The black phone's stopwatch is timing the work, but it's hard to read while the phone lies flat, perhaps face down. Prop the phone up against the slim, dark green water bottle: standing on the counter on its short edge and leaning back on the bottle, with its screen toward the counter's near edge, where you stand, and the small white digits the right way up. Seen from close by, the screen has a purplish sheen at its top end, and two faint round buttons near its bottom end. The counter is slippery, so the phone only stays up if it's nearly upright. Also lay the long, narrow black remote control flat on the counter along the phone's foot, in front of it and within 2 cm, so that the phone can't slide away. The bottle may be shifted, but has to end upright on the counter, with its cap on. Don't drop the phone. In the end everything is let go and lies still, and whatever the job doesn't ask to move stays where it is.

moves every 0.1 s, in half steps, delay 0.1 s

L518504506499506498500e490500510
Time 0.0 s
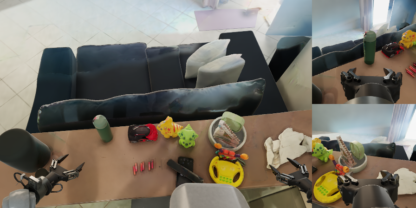C561 R632749315473555579595500532090e619719171 L406750319534559573591499459090e402718181

L566514521496520493500e467502535
L627526533491538486500e439502571
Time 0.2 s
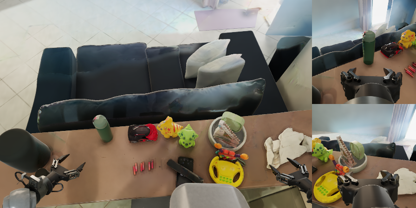C561 R632749315473555579595500532090e619719171 L409751320537559572590498456090e400718183

L672534530485552484500e420496601
L692538511480560485500e416488625
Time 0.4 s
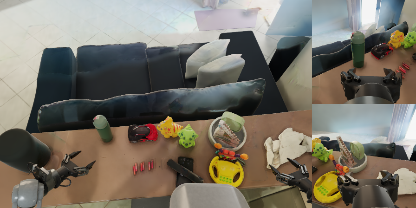C561 R632749315473555579595500532090e619719171 L423754324550560563582491443090e394717191

L685536486478560489500e427480629
L657534465477554493500e444474621
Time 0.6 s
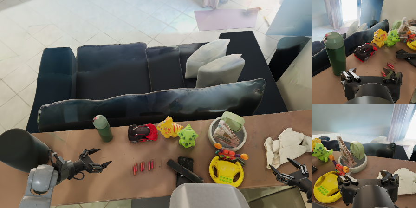C561 R632749315473555579595500532090e619719171 L443757324565561546567483428090e385716204

L616528459480544498500e460474600
L568518470489526499500e478482562
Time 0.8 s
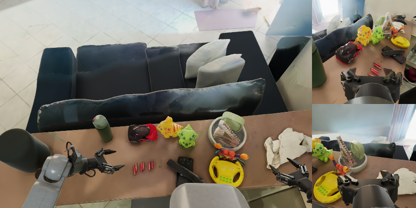C561 R632749315473555579595500532090e619719171 L457761321573563529553476419090e380714215

L527508486494510499500e492492525
L507502496
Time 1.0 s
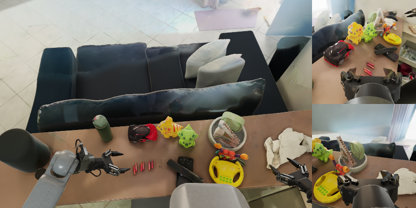C561 R632749315473555579595500532090e619719171 L463762318575563521547473416090e378712221

hold
hold
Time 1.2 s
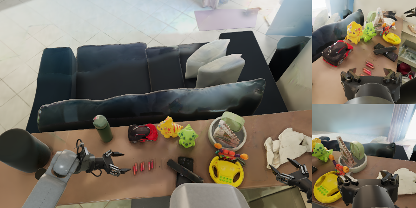C561 R632749315473555579595500532090e619719171 L463762318575563521546473416090e378712221

hold
L503500500500502500500e498498507
L509502505503506503500e495490522
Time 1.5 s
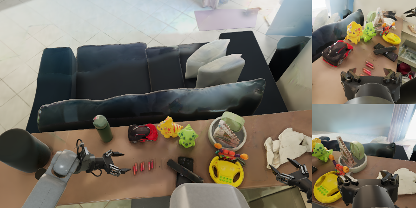C561 R632749315473555579595500532090e619719171 L463762318575563520546473416090e378712221

L520502515504514505500e488482546
L532502520506520508500e485472570
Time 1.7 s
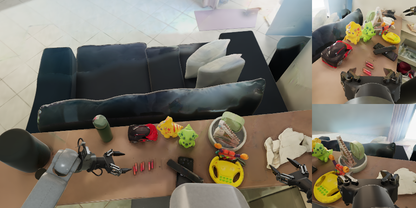C561 R632749315473555579595500532090e619719171 L465763319575564519544474414090e377710225

L540504524508524509500e487462588
L550508524509530511500e490454604
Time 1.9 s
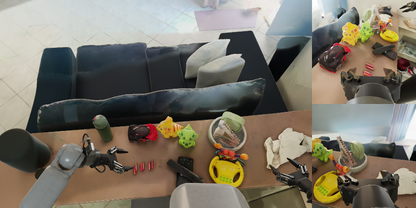C561 R632749315473555579595500532090e619719171 L467763321574565516540476411090e376708230

L559512524510534512500e498446621
L569512524510536512500e510442632
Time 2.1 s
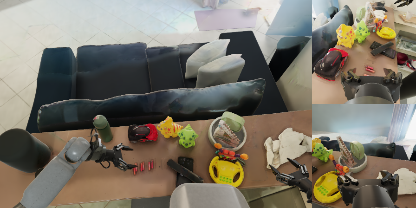C561 R632749315473555579595500532090e619719171 L474763324573568508528482406090e375702244

L573514520511538514500e525434637
L580518515513540515500e540432640
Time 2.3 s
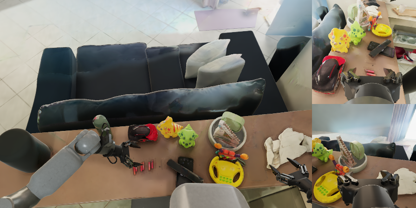C561 R632749315473555579595500532090e619719171 L481765326570571501516487402090e376696258

L584522508511542514500e556432641
L587524502510542515500e572432635
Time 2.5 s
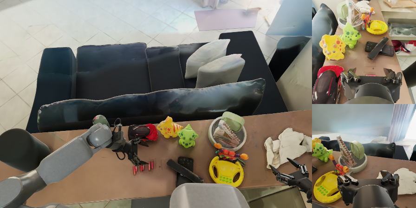C561 R632749315473555579595500532090e619719171 L490766327566575495501492400090e381689272

L583528497510540515500e584434625
L582528490510540512500e594438612
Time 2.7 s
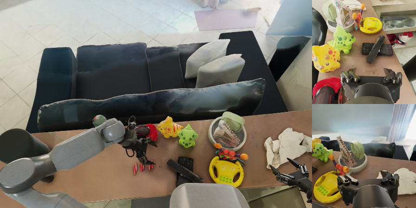C561 R632749315473555579595500532090e619719171 L499769327560579488487495401090e389682286

L574532486509538511500e598446598
L567532481509536511500e601452583
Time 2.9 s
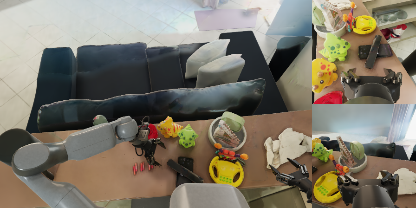C561 R632749315473555579595500532090e619719171 L507772326555582482473498404090e398676297

L559530480508532509500e597460568
L550526479506528508500e587468553
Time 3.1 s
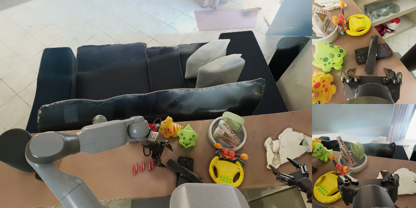C561 R632749315473555579595500532090e619719171 L514775324550584478461499408090e408671305

L540522483505522506500e574476540
L530516486504516505500e556482527
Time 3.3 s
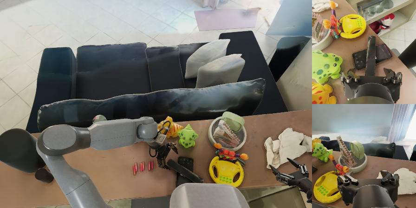C561 R632749315473555579595500532090e619719171 L519777322545586475452500412090e417668310

L518510493503508503500e534490516
L507504499e514496507
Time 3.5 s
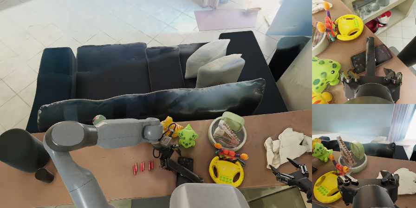C561 R632749315473555579595500532090e619719171 L522779321543587474448500414090e422666312

hold
hold
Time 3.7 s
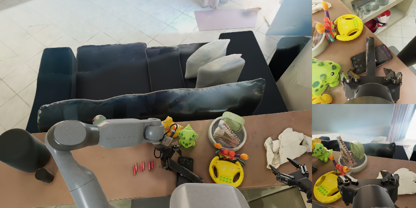C561 R632749315473555579595500532090e619719171 L522779320542587474448500415090e423666313

hold
hold
L505506493500500500477
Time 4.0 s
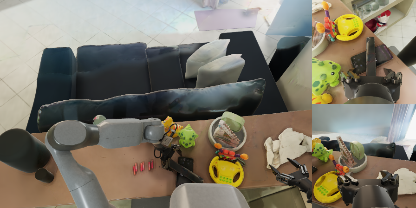C561 R632749315473555579595500532090e619719171 L522779321542587474448500415090e423666313

L510514490500500500477
L510518484498502501483
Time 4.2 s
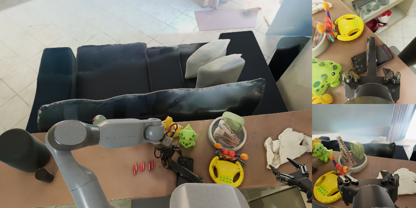C561 R632749315473555579595500532090e619719171 L523780321543587475448501415077e423666313

L509516485498502501495
L508512488
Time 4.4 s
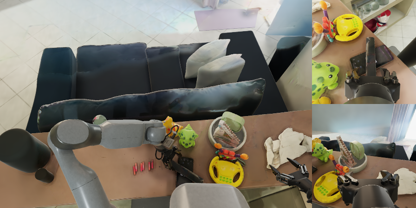C561 R632749315473555579595500532090e619719171 L524782319542587474448500415067e424667314

L507510489
L505510488
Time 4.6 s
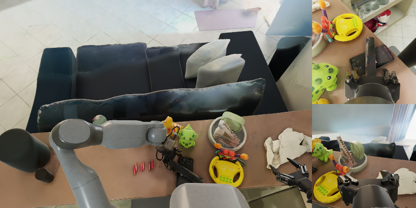C561 R632749315473555579595500532090e619719171 L525783319542587474448500415067e425668315

L507510489
L505506491
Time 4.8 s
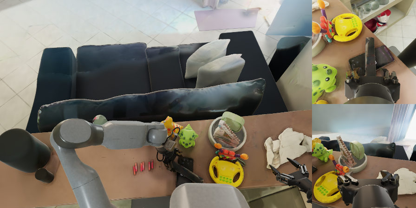C561 R632749315473555579595500532090e619719171 L525784318542587474448500415066e426668315

L502506493
L502508496
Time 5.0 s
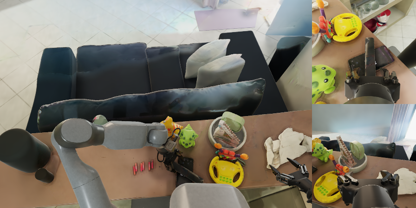C561 R632749315473555579595500532090e619719171 L526784317542587474447500415066e426668316

L502510496
L502510496
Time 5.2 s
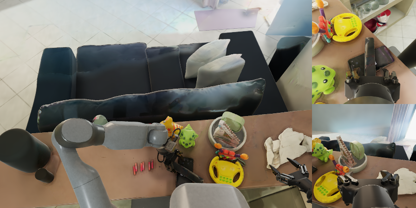C561 R632749315473555579595500532090e619719171 L526785317542587474447500415066e426669316

L500510497
L500510497
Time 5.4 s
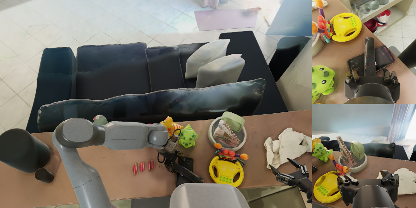C561 R632749315473555579595500532090e619719171 L526786317542587474447500415066e427669316

L500512497
L502512499
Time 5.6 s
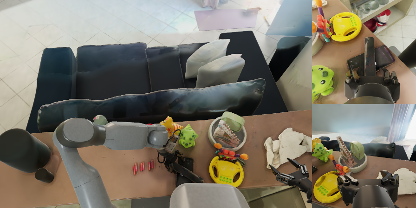C561 R632749315473555579595500532090e619719171 L526786317542587474447500415066e427670317

L502510499
L502510499
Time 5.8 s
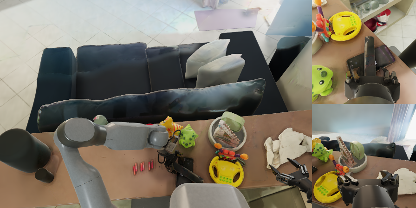C561 R632749315473555579595500532090e619719171 L527787317542587474447500415066e427670317

L500510497
L500508497
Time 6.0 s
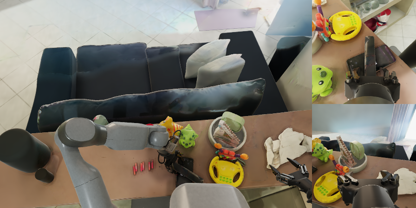C561 R632749315473555579595500532090e619719171 L527788317542587474447500415066e428671317

L502504499
hold
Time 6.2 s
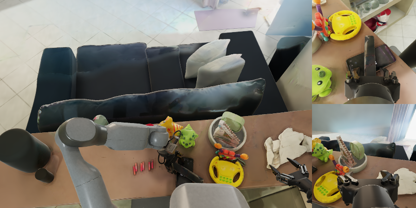C561 R632749315473555579595500532090e619719171 L527789316542587474447500415066e428671318

hold
hold
L500500497500500500460
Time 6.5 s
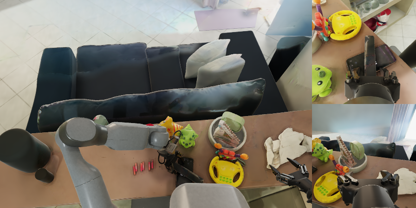C561 R632749315473555579595500532090e619719171 L527789316542587474447500415066e428671318

L500500497500500500460
L500500497500500500460
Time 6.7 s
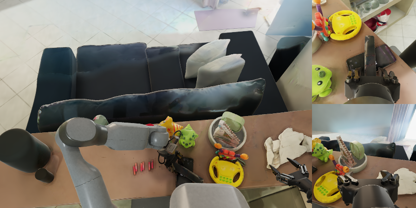C561 R632749315473555579595500532090e619719171 L527789316542587474447500415047e428671318

L500500500500500500463
L500500500500500500464
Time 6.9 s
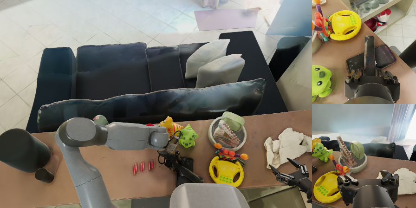C561 R632749315473555579595500532090e619719171 L527789316542587474447500415037e428671318

L500500500500500500464
L500488500
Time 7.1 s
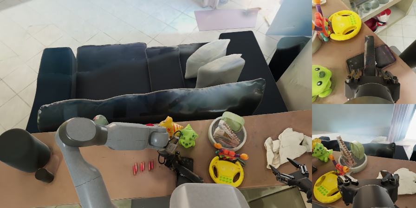C561 R632749315473555579595500532090e619719171 L527789316542587474447500415037e428671318

L500476500
L501468502
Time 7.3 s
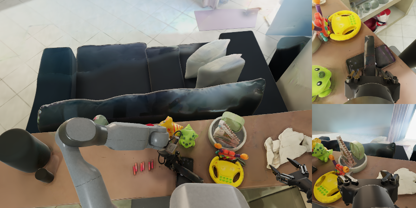C561 R632749315473555579595500532090e619719171 L527789316542587474447500415037e428671318

L500468503
L500468500
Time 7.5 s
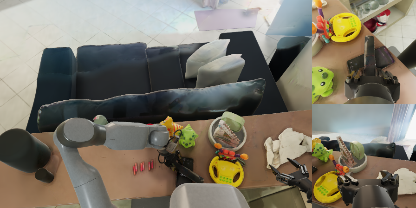C561 R632749315473555579595500532090e619719171 L527785316542587474447500415037e427669316

L501468502
L501466502
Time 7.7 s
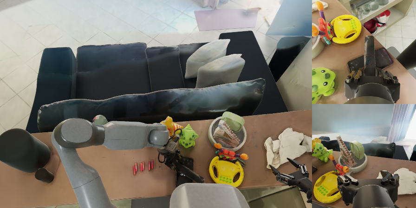C561 R632749315473555579595500532090e619719171 L527782316542587474447500415037e427667315

L500474503
L500486503
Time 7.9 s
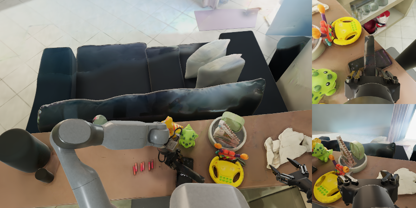C561 R632749315473555579595500532090e619719171 L527779316542587474447500415037e426666314

L500496500
hold
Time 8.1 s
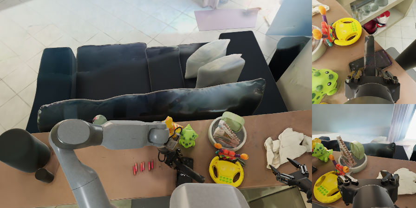C561 R632749315473555579595500532090e619719171 L527778316542587474447500415037e425665314

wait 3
L477496519501496502490e487494490
L412494559506490511490e457478463
L328486602511480520490e419462427
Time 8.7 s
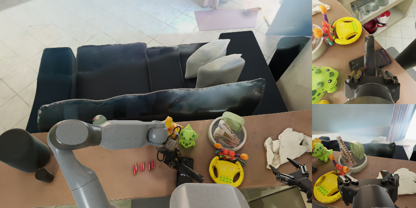C561 R632749315473555579595500532090e619719171 L526778317542587474448500415037e425665313

L259472619515472524490e390456391
L221464594510466525490e377468363
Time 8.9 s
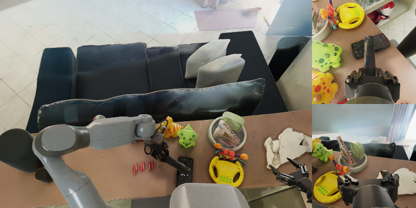C561 R632749315473555579595500532090e619719171 L509777326537591480453499412037e417661307

L214464548502464522490e380492350
L241476502497466515490e393518353
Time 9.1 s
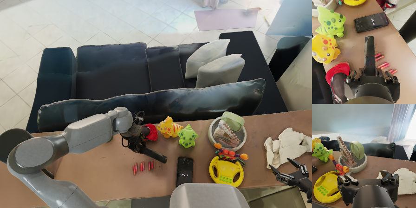C561 R632749315473555579595500532090e619719171 L473772337528595488465498406037e402658289

L291492469494472508490e414536369
L352504455491480502490e437542401
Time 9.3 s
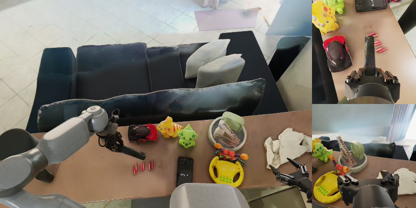C561 R632749315473555579595500532090e619719171 L448770336524596489476495403037e391660275

L419508468493488501490e466532443
L470504488e488514479
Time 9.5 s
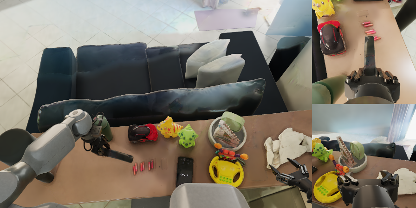C561 R632749315473555579595500532090e619719171 L435771331525596488482492402037e386664266

L493500498
L496500501
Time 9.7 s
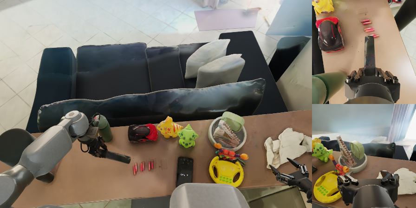C561 R632749315473555579595500532090e619719171 L433771330525596487483491402037e385666264

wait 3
L487506503502496496490e495506491
L463520512503488485490e484524474
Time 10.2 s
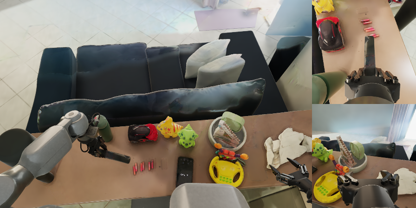C561 R632749315473555579595500532090e619719171 L433771330525596487483491402037e385666264

L436536519506480472490e473544460
L417550519507474468490e469556453
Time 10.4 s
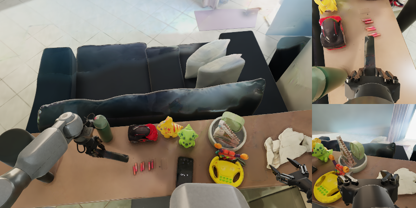C561 R632749315473555579595500532090e619719171 L429774332533594490487494401037e382669261

L422552512507474471490e476556458
L445538506506482482490e484538471
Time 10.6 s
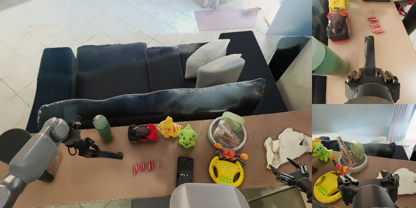C561 R632749315473555579595500532090e619719171 L421779333544590496495498400037e380674256

L474516503504492492490e495516488
L494500505
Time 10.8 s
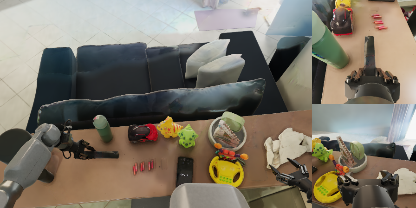C561 R632749315473555579595500532090e619719171 L417783333549587499500499400037e378678254

L500498503
hold
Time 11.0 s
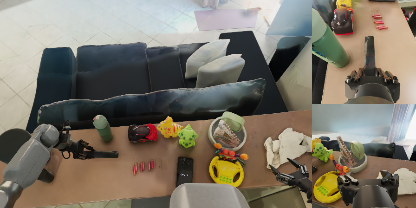C561 R632749315473555579595500532090e619719171 L416783333550587500501500400037e378678254

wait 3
L501506504
L501512507
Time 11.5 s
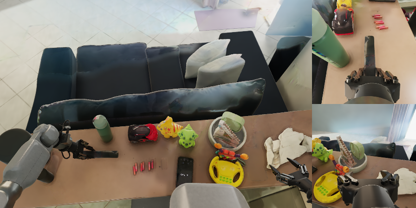C561 R632749315473555579595500532090e619719171 L416783333550587500501500400037e378678254

L499516506
L498514507
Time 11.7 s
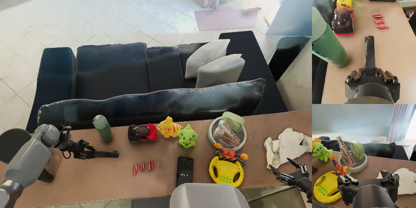C561 R632749315473555579595500532090e619719171 L416784334550587500501500400037e378679255

L498512507
L498510507
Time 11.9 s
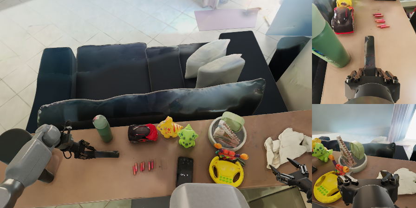C561 R632749315473555579595500532090e619719171 L416786334550587500501500400037e378679256

L497508505
L497508505
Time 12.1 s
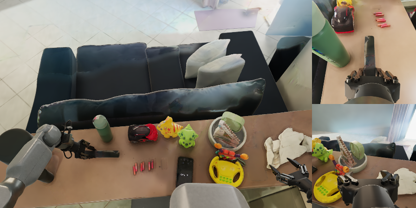C561 R632749315473555579595500532090e619719171 L416787335550587500501500400037e378679257

L497508505
L498508504
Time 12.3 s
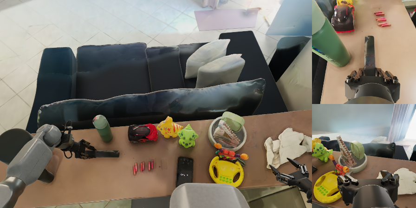C561 R632749315473555579595500532090e619719171 L416788335550587500501500400037e378679258

L498506504
L499506506
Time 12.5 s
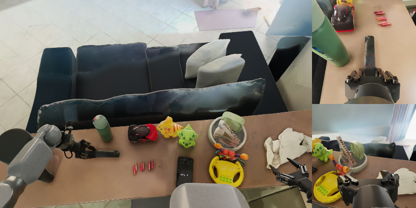C561 R632749315473555579595500532090e619719171 L416789335550587500501500400037e379679258

L499506506
L498508504
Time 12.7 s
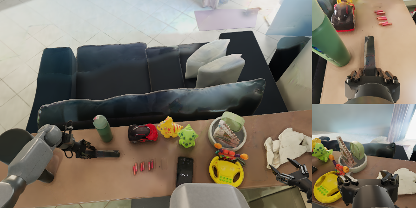C561 R632749315473555579595500532090e619719171 L416789336550587500501500400037e379679259

L497508505
L497508505
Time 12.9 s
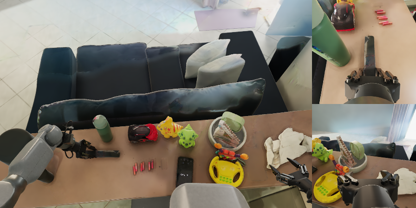C561 R632749315473555579595500532090e619719171 L416790336550587500501500400037e379679260

L497506505
L498504504
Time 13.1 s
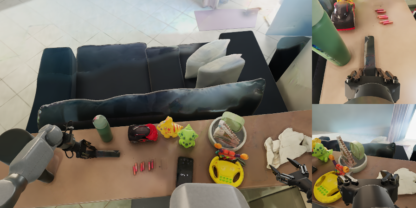C561 R632749315473555579595500532090e619719171 L416791336550587500501500400037e379679261

hold
hold
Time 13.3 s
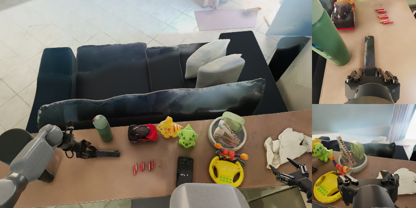C561 R632749315473555579595500532090e619719171 L416792337550587500501500400037e379679261

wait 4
L500500500500500500514
L500500500500500500514
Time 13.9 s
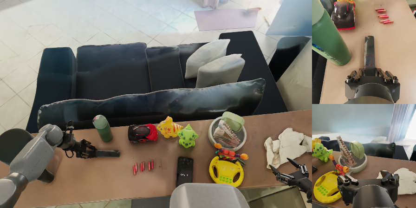C561 R632749315473555579595500532090e619719171 L416792337550587500501500400037e379679262

L500500500500500500512
hold
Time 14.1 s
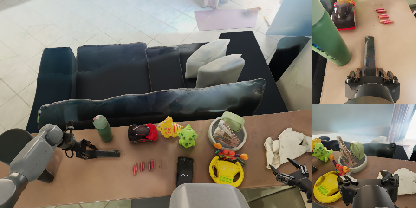C561 R632749315473555579595500532090e619719171 L416791337550587500501500400048e379679262

L494490499
L487480500
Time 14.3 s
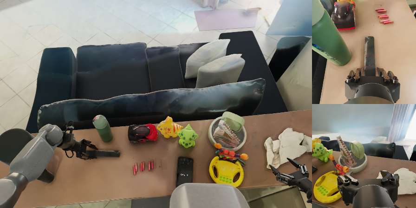C561 R632749315473555579595500532090e619719171 L416791337550587500501500400049e379679261

L484474500
L483476498
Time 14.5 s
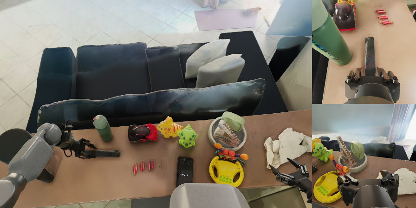C561 R632749315473555579595500532090e619719171 L415789337550587500500500400049e379678261

L484476500
L484476500
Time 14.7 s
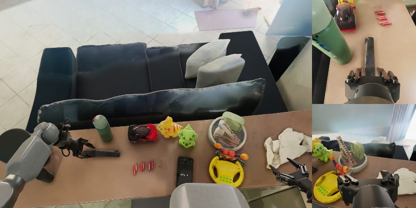C561 R632749315473555579595500532090e619719171 L413786337550587500500500400049e379678259

L486476499
L486478499
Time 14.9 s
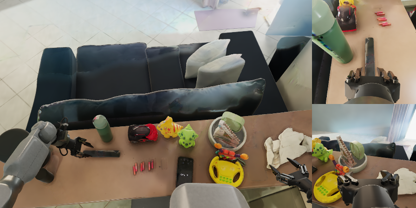C561 R632749315473555579595500532090e619719171 L411783337550587500500500400049e379678258

L490486498
L496496498
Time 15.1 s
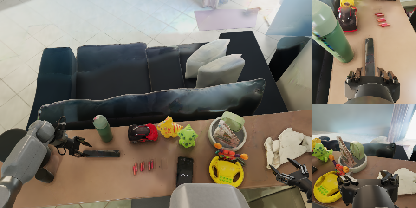C561 R632749315473555579595500532090e619719171 L410781337550587500500500400049e379678257

Le503494503
Le503494503
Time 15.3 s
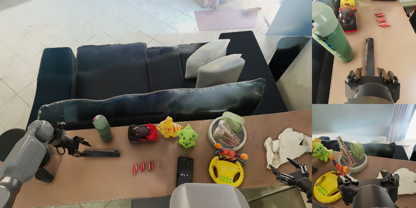C561 R632749315473555579595500532090e619719171 L410781337550587501501500400049e379677257

L497502497
hold
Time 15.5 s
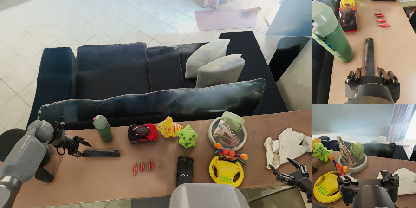C561 R632749315473555579595500532090e619719171 L410781337550587500501500400049e379677257

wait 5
L542492491495510504500e506490513
L632478459485534507500e516474541
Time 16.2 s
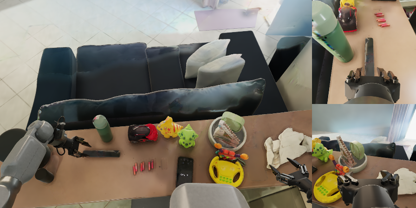C561 R632749315473555579595500532090e619719171 L411781337549587499500499400049e379676258

L704466421478556508500e526464567
L676474415482550507500e525474559
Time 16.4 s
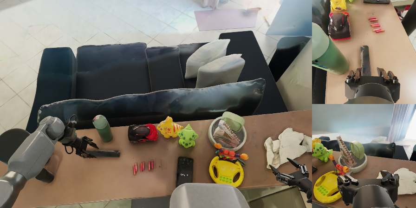C561 R632749315473555579595500532090e619719171 L425778332546588488487493401049e381674262

L585492449491526502500e513490528
L522500482497508500500
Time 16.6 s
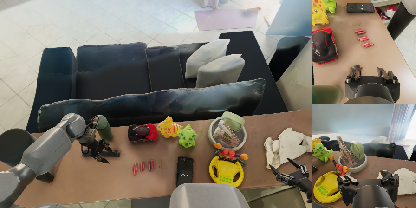C561 R632749315473555579595500532090e619719171 L440776325541588477473487405049e383671267

hold
hold
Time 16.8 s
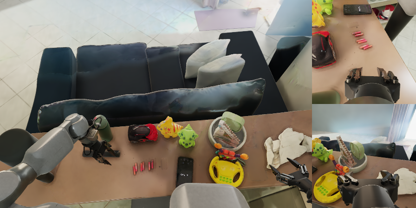C561 R632749315473555579595500532090e619719171 L442776324541588475472487405049e383671268

hold
L501498502500504503500e504494507
L506496511503514510500e517482527
L517492527510528518500e533468553
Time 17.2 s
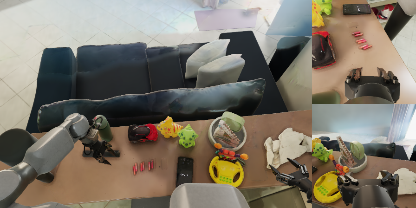C561 R632749315473555579595500532090e619719171 L442776324540588475471486405049e384671268

L537490539512544524500e553460581
L565492545513556525500e573462605
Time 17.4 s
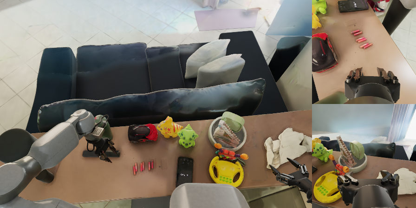C561 R632749315473555579595500532090e619719171 L443775327532591474463487408049e387668273

L599500543512566524500e593472620
L640510533512576518500e612488631
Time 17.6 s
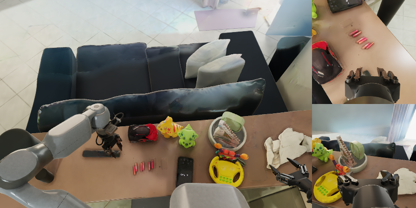C561 R632749315473555579595500532090e619719171 L451774333514596474443487419049e396663286

L676520513510582512500e629508632
L708528485508584504500e638528625
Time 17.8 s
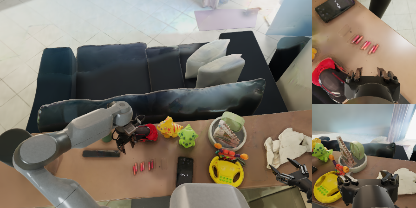C561 R632749315473555579595500532090e619719171 L466775337501597477423486437049e408662300

L723532454506582495500e642546611
L724530423503576487500e639558591
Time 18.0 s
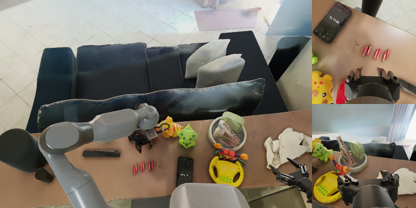C561 R632749315473555579595500532090e619719171 L488778335493598481408486462049e423665312

L709522404499566483500e628564571
L676512400498556481500e610560549
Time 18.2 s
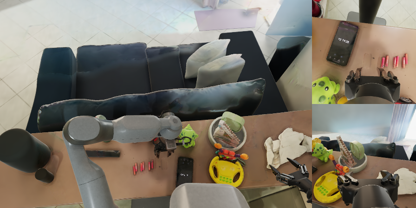C561 R632749315473555579595500532090e619719171 L510781327493598484401491487049e436671320

L634504414497542484500e583548533
L581500441497524490500e552532517
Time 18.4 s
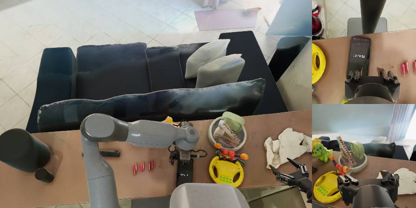C561 R632749315473555579595500532090e619719171 L527782318496599484400497505049e446676325

L532500476499508496500e521514506
L507500496
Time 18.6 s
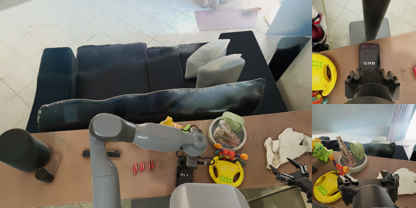C561 R632749315473555579595500532090e619719171 L533782313498599483401500512049e451679326

hold
hold
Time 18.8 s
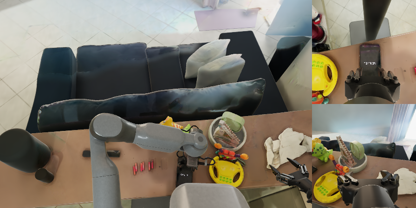C561 R632749315473555579595500532090e619719171 L534782313498599484401500512049e451679327

hold
L500506497500500500540
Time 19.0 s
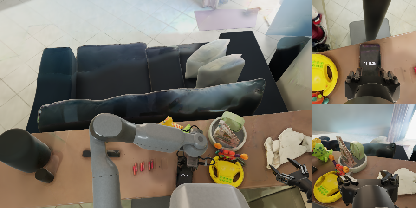C561 R632749315473555579595500532090e619719171 L534782313498599484401500512049e451679327

L499512496500502500540
L496518493500502500530
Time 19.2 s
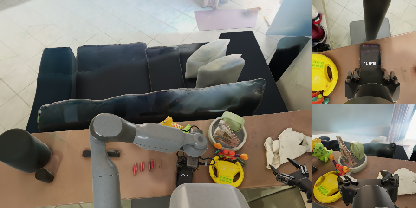C561 R632749315473555579595500532090e619719171 L534782313498599484401500512069e451680327

L496518493498500501511
L496518493
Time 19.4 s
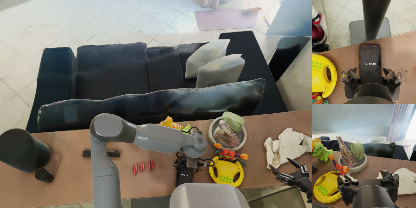C561 R632749315473555579595500532090e619719171 L534784313499599484401501513088e451680327

L499518496
L497516497
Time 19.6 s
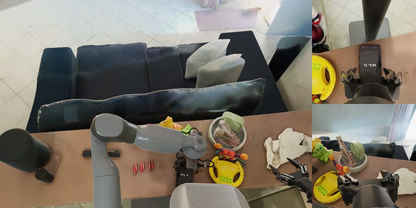C561 R632749315473555579595500532090e619719171 L533786312498599483401500513089e452681327

L497510497
L497510497
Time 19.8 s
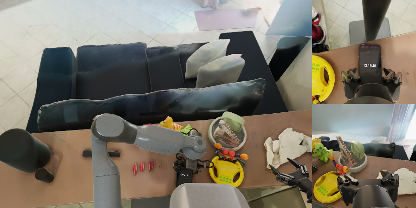C561 R632749315473555579595500532090e619719171 L533787311498599483401500512089e452682327

L499512498
L499512498
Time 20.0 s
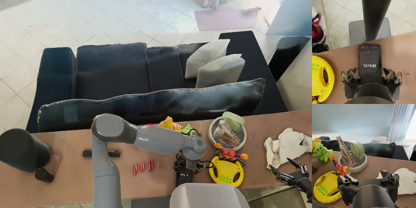C561 R632749315473555579595500532090e619719171 L533788311498599483401500512089e452682327

L500512497
L500510500e497518503
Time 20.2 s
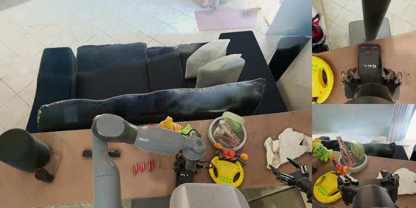C561 R632749315473555579595500532090e619719171 L533789311498599483401500513089e452683327

L499510498e497520503
L500510500
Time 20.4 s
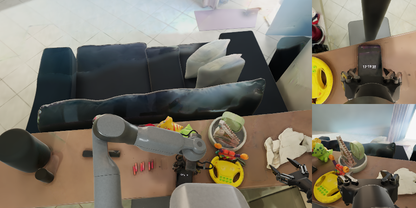C561 R632749315473555579595500532090e619719171 L533790311498599483401500513089e452685328

L500508500
L498510501
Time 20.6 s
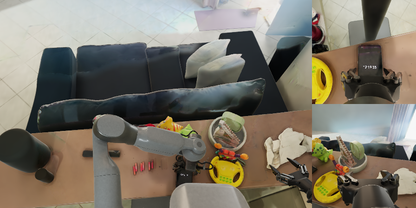C561 R632749315473555579595500532090e619719171 L533791311498599483401500513089e452686328

L498510501
L498510501
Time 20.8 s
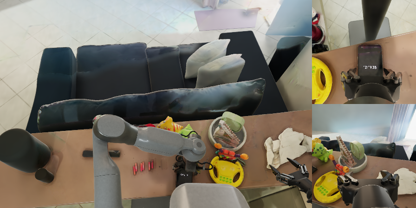C561 R632749315473555579595500532090e619719171 L533791311498599483401500513089e452686328

L501510502
L500510500
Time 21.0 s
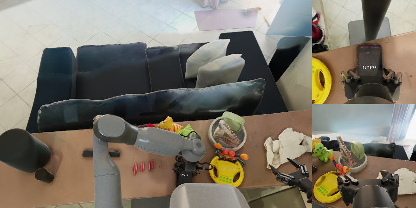C561 R632749315473555579595500532090e619719171 L533792311498599483401500513089e452687328

L500506500e497514503
Le496512501
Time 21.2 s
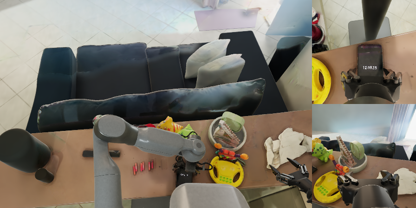C561 R632749315473555579595500532090e619719171 L533793311498599483401500513089e452687328

hold
hold
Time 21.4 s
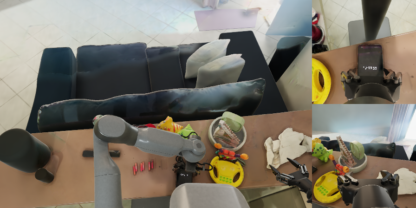C561 R632749315473555579595500532090e619719171 L533793310498599483401500513089e452688328

hold
hold
hold
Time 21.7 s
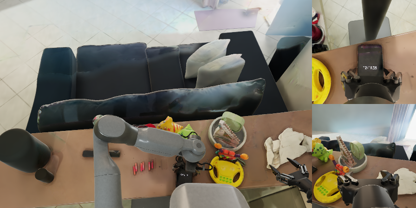C561 R632749315473555579595500532090e619719171 L533793310498599483401500513089e452688328

hold
hold
L500502500500500500460
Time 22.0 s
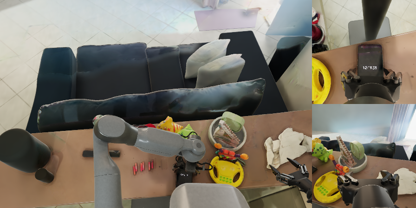C561 R632749315473555579595500532090e619719171 L533793310498599483401500513089e452689328

L500502500500500500460
L497504500500500500460
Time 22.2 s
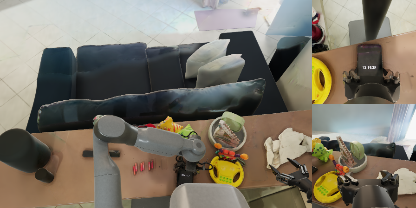C561 R632749315473555579595500532090e619719171 L533793311498599483401500512081e452688328

L497504500500500500460
L497492500500500500460
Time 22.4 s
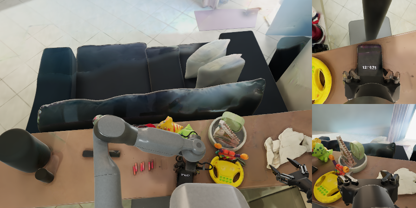C561 R632749315473555579595500532090e619719171 L533793311498599483401500512082e451688328

L497480500
L499470498
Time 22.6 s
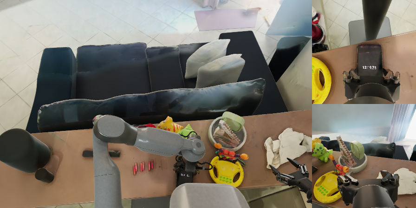C561 R632749315473555579595500532090e619719171 L533792311498599483401500512082e451688328

L504464499
L503466497
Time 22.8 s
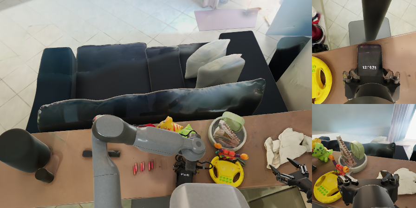C561 R632749315473555579595500532090e619719171 L532790311498599483401500512082e451687328

L503466500
L502466499
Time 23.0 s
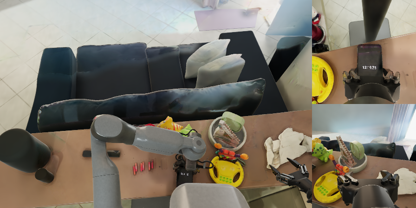C561 R632749315473555579595500532090e619719171 L532787311498599483401500512082e450685328

L504472499
L503484497e505478496
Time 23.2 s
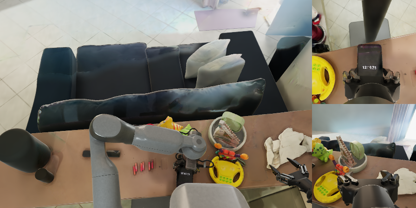C561 R632749315473555579595500532090e619719171 L532784311498599483401500512082e449683327

L503494497e506482498
hold
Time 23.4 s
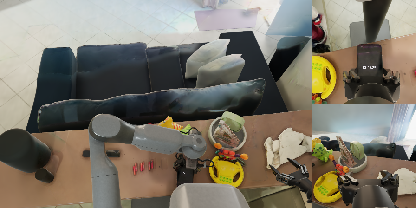C561 R632749315473555579595500532090e619719171 L533783311498599483401500511082e449682327

L502498496
L503496497
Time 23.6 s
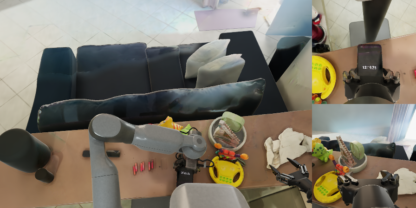C561 R632749315473555579595500532090e619719171 L532783311498599483401500512082e450681327

L503496497
L503498497
L503498497
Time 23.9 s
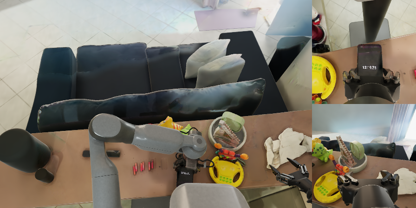C561 R632749315473555579595500532090e619719171 L533783311498599483401500512082e450681327

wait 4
L497498500e497500500
L491496502497498497490e480502498
L481492505495494494490e457506494
L471488508494490489490e433512488
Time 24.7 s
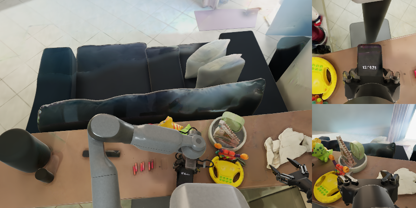C561 R632749315473555579595500532090e619719171 L532782311500598482401502512082e447681326

L464484506491488486490e415516482
L457480507489488483490e400520473
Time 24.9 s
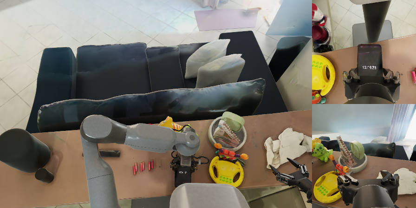C561 R632749315473555579595500532090e619719171 L529780312505598480401506508082e440682325

L451478504489486480490e390522461
L446474503491482479490e380526448
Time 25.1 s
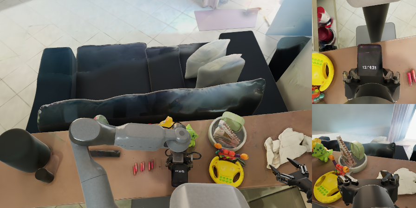C561 R632749315473555579595500532090e619719171 L524778313512596477401513503082e429684322

L442472498489482478490e377530435
L441470494490480475490e376532418
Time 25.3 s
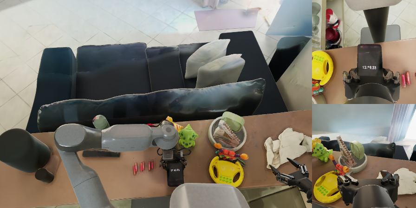C561 R632749315473555579595500532090e619719171 L518775313521594474402521497082e417687316

L437470489493478475490e379532403
L436468485494480474490e386534389
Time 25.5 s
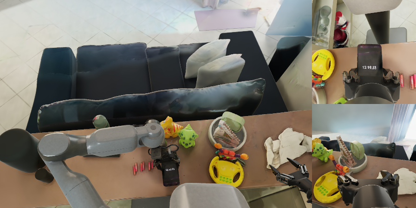C561 R632749315473555579595500532090e619719171 L512772313531591473405529489082e405690307

L439468483494480474490e398534379
L442468480495478475490e409532370
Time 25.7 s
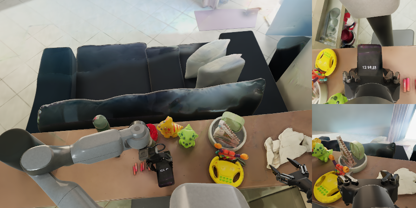C561 R632749315473555579595500532090e619719171 L506769311541587474409538481082e393693296

L446468475499478477490e425528365
L449468472501480479490e437526360
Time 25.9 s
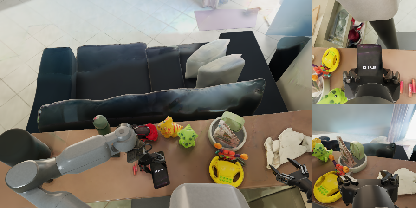C561 R632749315473555579595500532090e619719171 L500765310551583477415545474082e385696282

L454472473502480480490e453524363
L460474473503480482490e466520367
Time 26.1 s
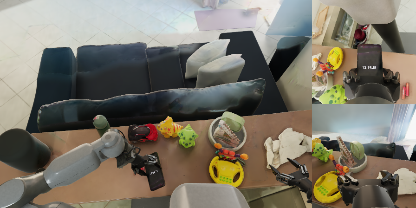C561 R632749315473555579595500532090e619719171 L496763308557580480419550470082e380698272

L464476472503482485490e478516376
L471478474503486487490e489512392
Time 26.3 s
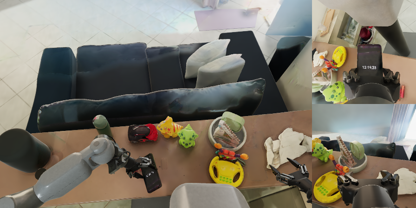C561 R632749315473555579595500532090e619719171 L490759304564575487426557464082e376701255

L479482478502488490490e496508407
L485486481501488492490e500506425
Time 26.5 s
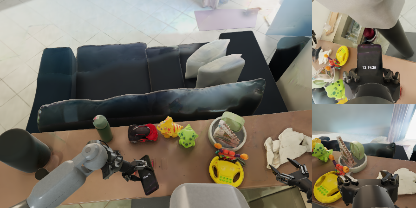C561 R632749315473555579595500532090e619719171 L487757302568573491430560461082e375702244

L489490486502492493490e503506441
L492496491502496496490e504504463
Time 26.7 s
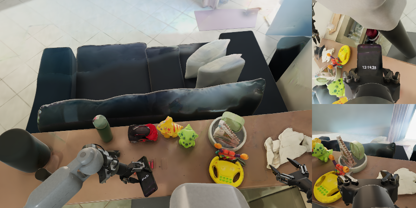C561 R632749315473555579595500532090e619719171 L486756301570571493433562459082e375702239

L497498497e500500484
L499500498
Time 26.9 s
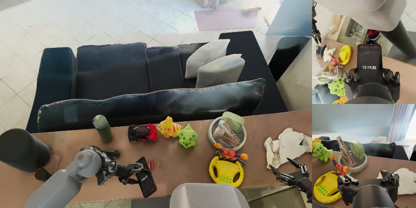C561 R632749315473555579595500532090e619719171 L485756300571571495434563459082e375703235

hold
hold
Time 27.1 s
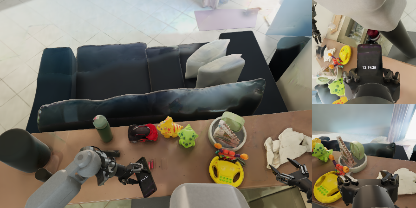C561 R632749315473555579595500532090e619719171 L485755300571570495434563459082e375703234

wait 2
L501498502497496497490e501500494
L506490511495486488490e502504477
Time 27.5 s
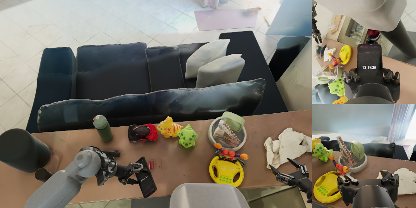C561 R632749315473555579595500532090e619719171 L485755300571570495435563458082e375703234

L509482526492472478490e506508457
L505470545489458468490e510514440
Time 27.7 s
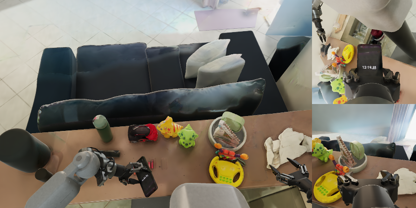C561 R632749315473555579595500532090e619719171 L486754301575566498441566453082e375703231

L496462565486446457490e516522425
L479456585485436450490e524530413
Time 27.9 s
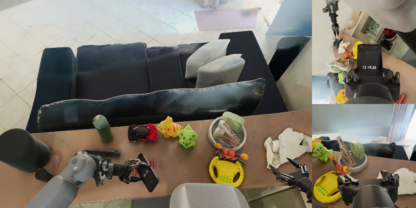C561 R632749315473555579595500532090e619719171 L487751305581558505454569445082e376704226

L454452602487426443490e534540405
L425454613488420438490e544552402
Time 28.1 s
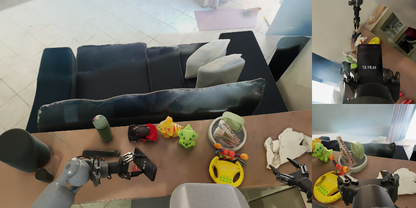C561 R632749315473555579595500532090e619719171 L484745316588539528489573432082e380708215

L395466612488418435490e553562407
L370486604488416435490e561570414
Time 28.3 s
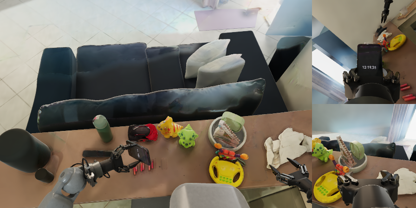C561 R632749315473555579595500532090e619719171 L476740328583520552527568432082e384714205

L355510588488416435490e569576423
L353534563487420436490e573578435
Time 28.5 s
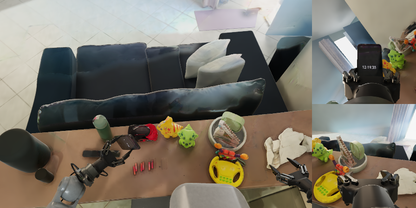C561 R632749315473555579595500532090e619719171 L461739338565505576562555443082e391721196

L362558540485428440490e575576446
L386574521485438447490e574572460
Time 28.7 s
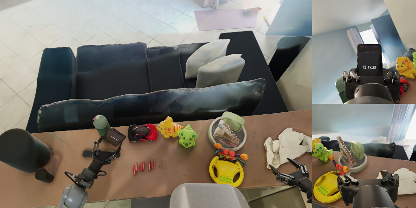C561 R632749315473555579595500532090e619719171 L449741343547498588581540458082e397727191

L411580508486446455490e567564471
L438576499487458462490e557552482
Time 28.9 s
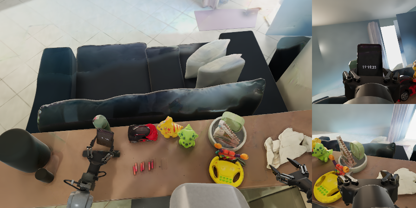C561 R632749315473555579595500532090e619719171 L436749345524496597595521478082e404734187

L463560496490472472490e544540487
L482536497495484484490e526524494
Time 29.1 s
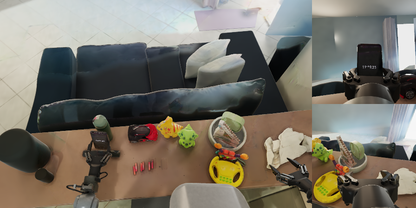C561 R632749315473555579595500532090e619719171 L428758345505499600600504495082e411741184

L496514498498494494490e510510500
hold
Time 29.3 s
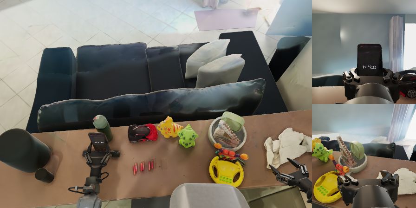C561 R632749315473555579595500532090e619719171 L427761345500500600600500500082e413743184

hold
hold
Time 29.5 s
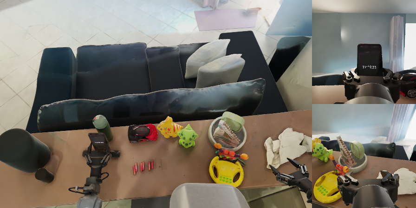C561 R632749315473555579595500532090e619719171 L427762345500501600600499500082e414743183

hold
L502506509
L503512516
L500518518
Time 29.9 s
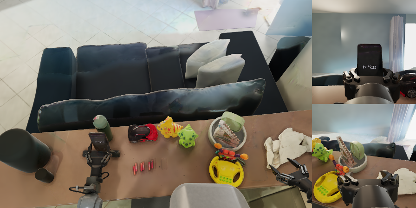C561 R632749315473555579595500532090e619719171 L427762346500500600600499500082e413744184

L500516516
L499514514
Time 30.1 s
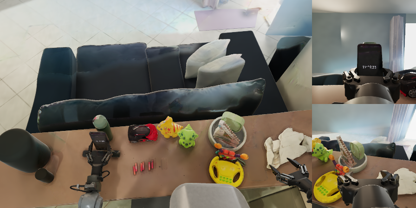C561 R632749315473555579595500532090e619719171 L427764347500500600600499500082e413746186

L500512513
L499512511
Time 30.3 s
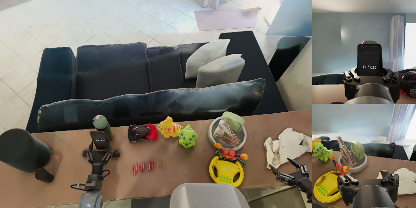C561 R632749315473555579595500532090e619719171 L427765348500501600600499500082e413747187

L499510511
L498510507
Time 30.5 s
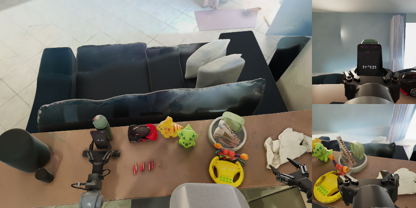C561 R632749315473555579595500532090e619719171 L427766349500501600600499500082e413748188

L500510503
L501512502
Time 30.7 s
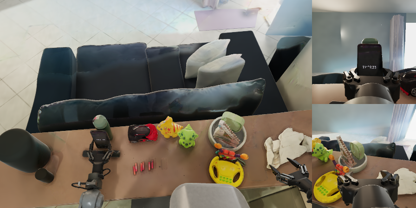C561 R632749315473555579595500532090e619719171 L427767350500501600600499500082e412748189

L501510502
L498508501
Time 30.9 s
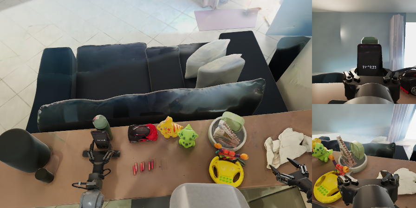C561 R632749315473555579595500532090e619719171 L427768350500501600600499500082e412749189

L498508501
L498508501
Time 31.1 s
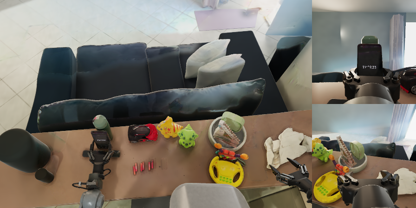C561 R632749315473555579595500532090e619719171 L427769350500501600600499500082e412749190

L500510500
L500510500
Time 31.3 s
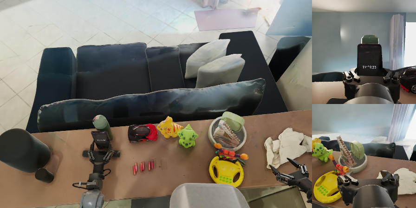C561 R632749315473555579595500532090e619719171 L427770350500501600600499500082e412749190

L501510502
L500508503
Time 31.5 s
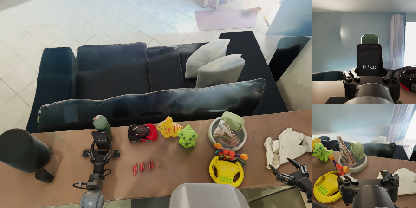C561 R632749315473555579595500532090e619719171 L427771350500501600600499500082e413750190

L498508501
L500508500
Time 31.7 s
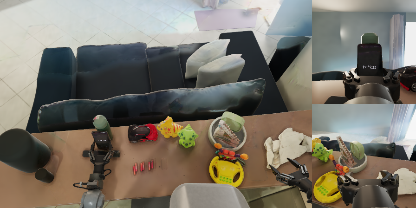C561 R632749315473555579595500532090e619719171 L427771351500501600600499500082e413750190

L500508500
L499508498
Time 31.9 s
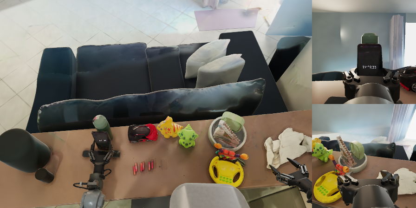C561 R632749315473555579595500532090e619719171 L427771351500500600600500500082e413750190

L499508498
L499508498
L499508498
L499508498
L499506498
L499506498
L499506498
L499506498
L499506498
L499506498
L499506498
L499506498
L499506498
L500504497494500499490
L501502494492500499490
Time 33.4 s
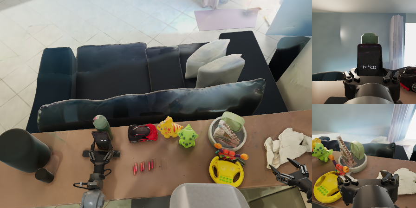C561 R632749315473555579595500532090e619719171 L427771351500500600600499500082e413750190

L502502496493500501490
hold
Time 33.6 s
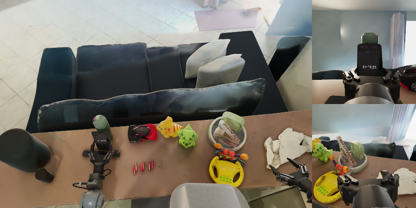C561 R632749315473555579595500532090e619719171 L427772350500503600600499500082e412749190

hold
hold
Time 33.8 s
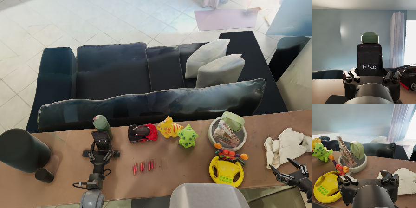C561 R632749315473555579595500532090e619719171 L427772350500503600600499501082e412749190

hold
L503500500500500500514
L501500502500500500509
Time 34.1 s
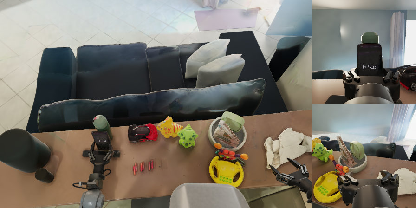C561 R632749315473555579595500532090e619719171 L427772350499503600600499501082e412749190

L503500500500500500508
L501488502
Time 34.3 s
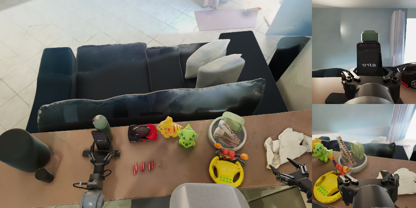C561 R632749315473555579595500532090e619719171 L427773350499505600600499501088e412749190

L501488502
L501490502
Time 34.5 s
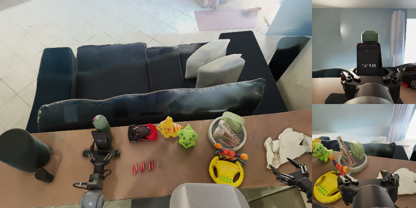C561 R632749315473555579595500532090e619719171 L427773350499504600600499501089e412749190

L501494502
hold
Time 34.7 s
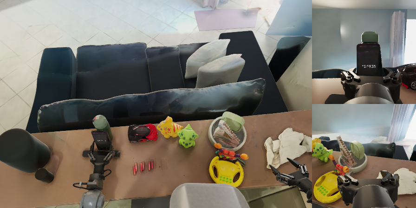C561 R632749315473555579595500532090e619719171 L427772350499504600600499501089e412749190

hold
hold
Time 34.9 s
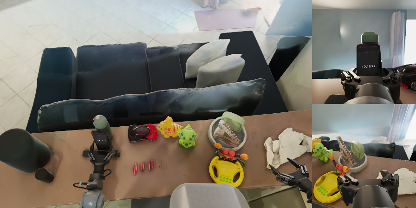C561 R632749315473555579595500532090e619719171 L427772350499504600600499501089e413749189

hold
L501496479e515490477
L501486432500502497500e554468430
L499478395499500498500e587444395
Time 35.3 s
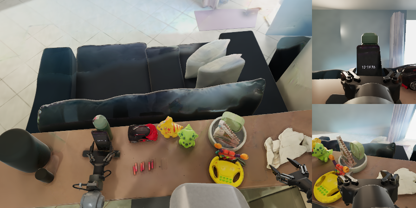C561 R632749315473555579595500532090e619719171 L427771349500503600600499500089e413749188

L493478410e577444414
L499486457e535470461
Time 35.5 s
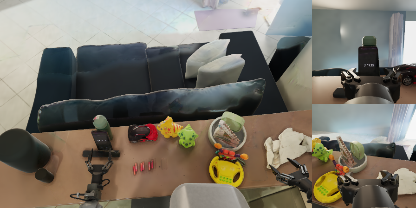C561 R632749315473555579595500532090e619719171 L427769336500504600600498500089e423742177

L500494490
hold
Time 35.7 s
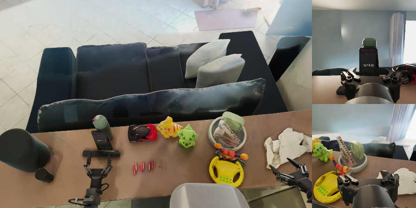C561 R632749315473555579595500532090e619719171 L427768333499504600600499501089e426740173

hold
hold
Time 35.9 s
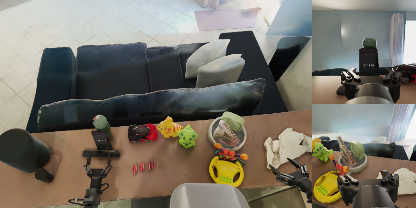C561 R632749315473555579595500532090e619719171 L427768333499504600600499501089e426740173

hold
hold
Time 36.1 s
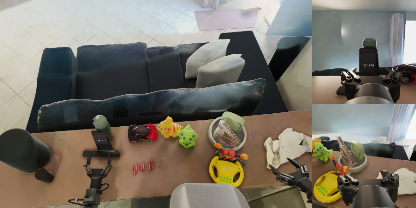C561 R632749315473555579595500532090e619719171 L427768333499504600600499501089e426740173

hold
hold
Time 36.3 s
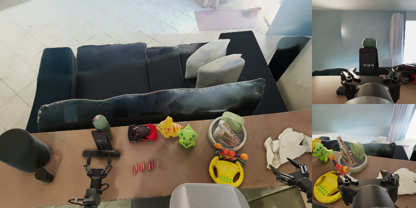C561 R632749315473555579595500532090e619719171 L427768333500504600600499500089e426739173

hold
hold
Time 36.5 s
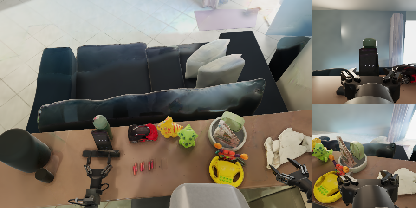C561 R632749315473555579595500532090e619719171 L427768333500504600600499500089e426739173

hold
hold
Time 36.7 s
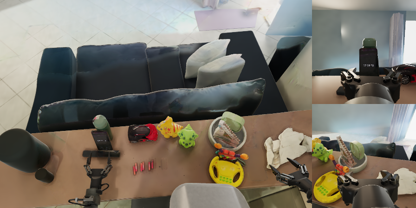C561 R632749315473555579595500532090e619719171 L427768333500504600600499500089e426739173

hold
hold
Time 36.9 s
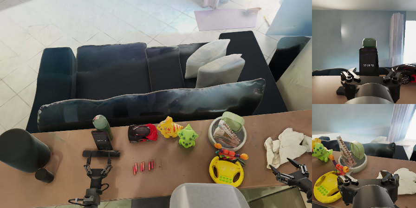C561 R632749315473555579595500532090e619719171 L427768333500504600600499500089e426739173

done
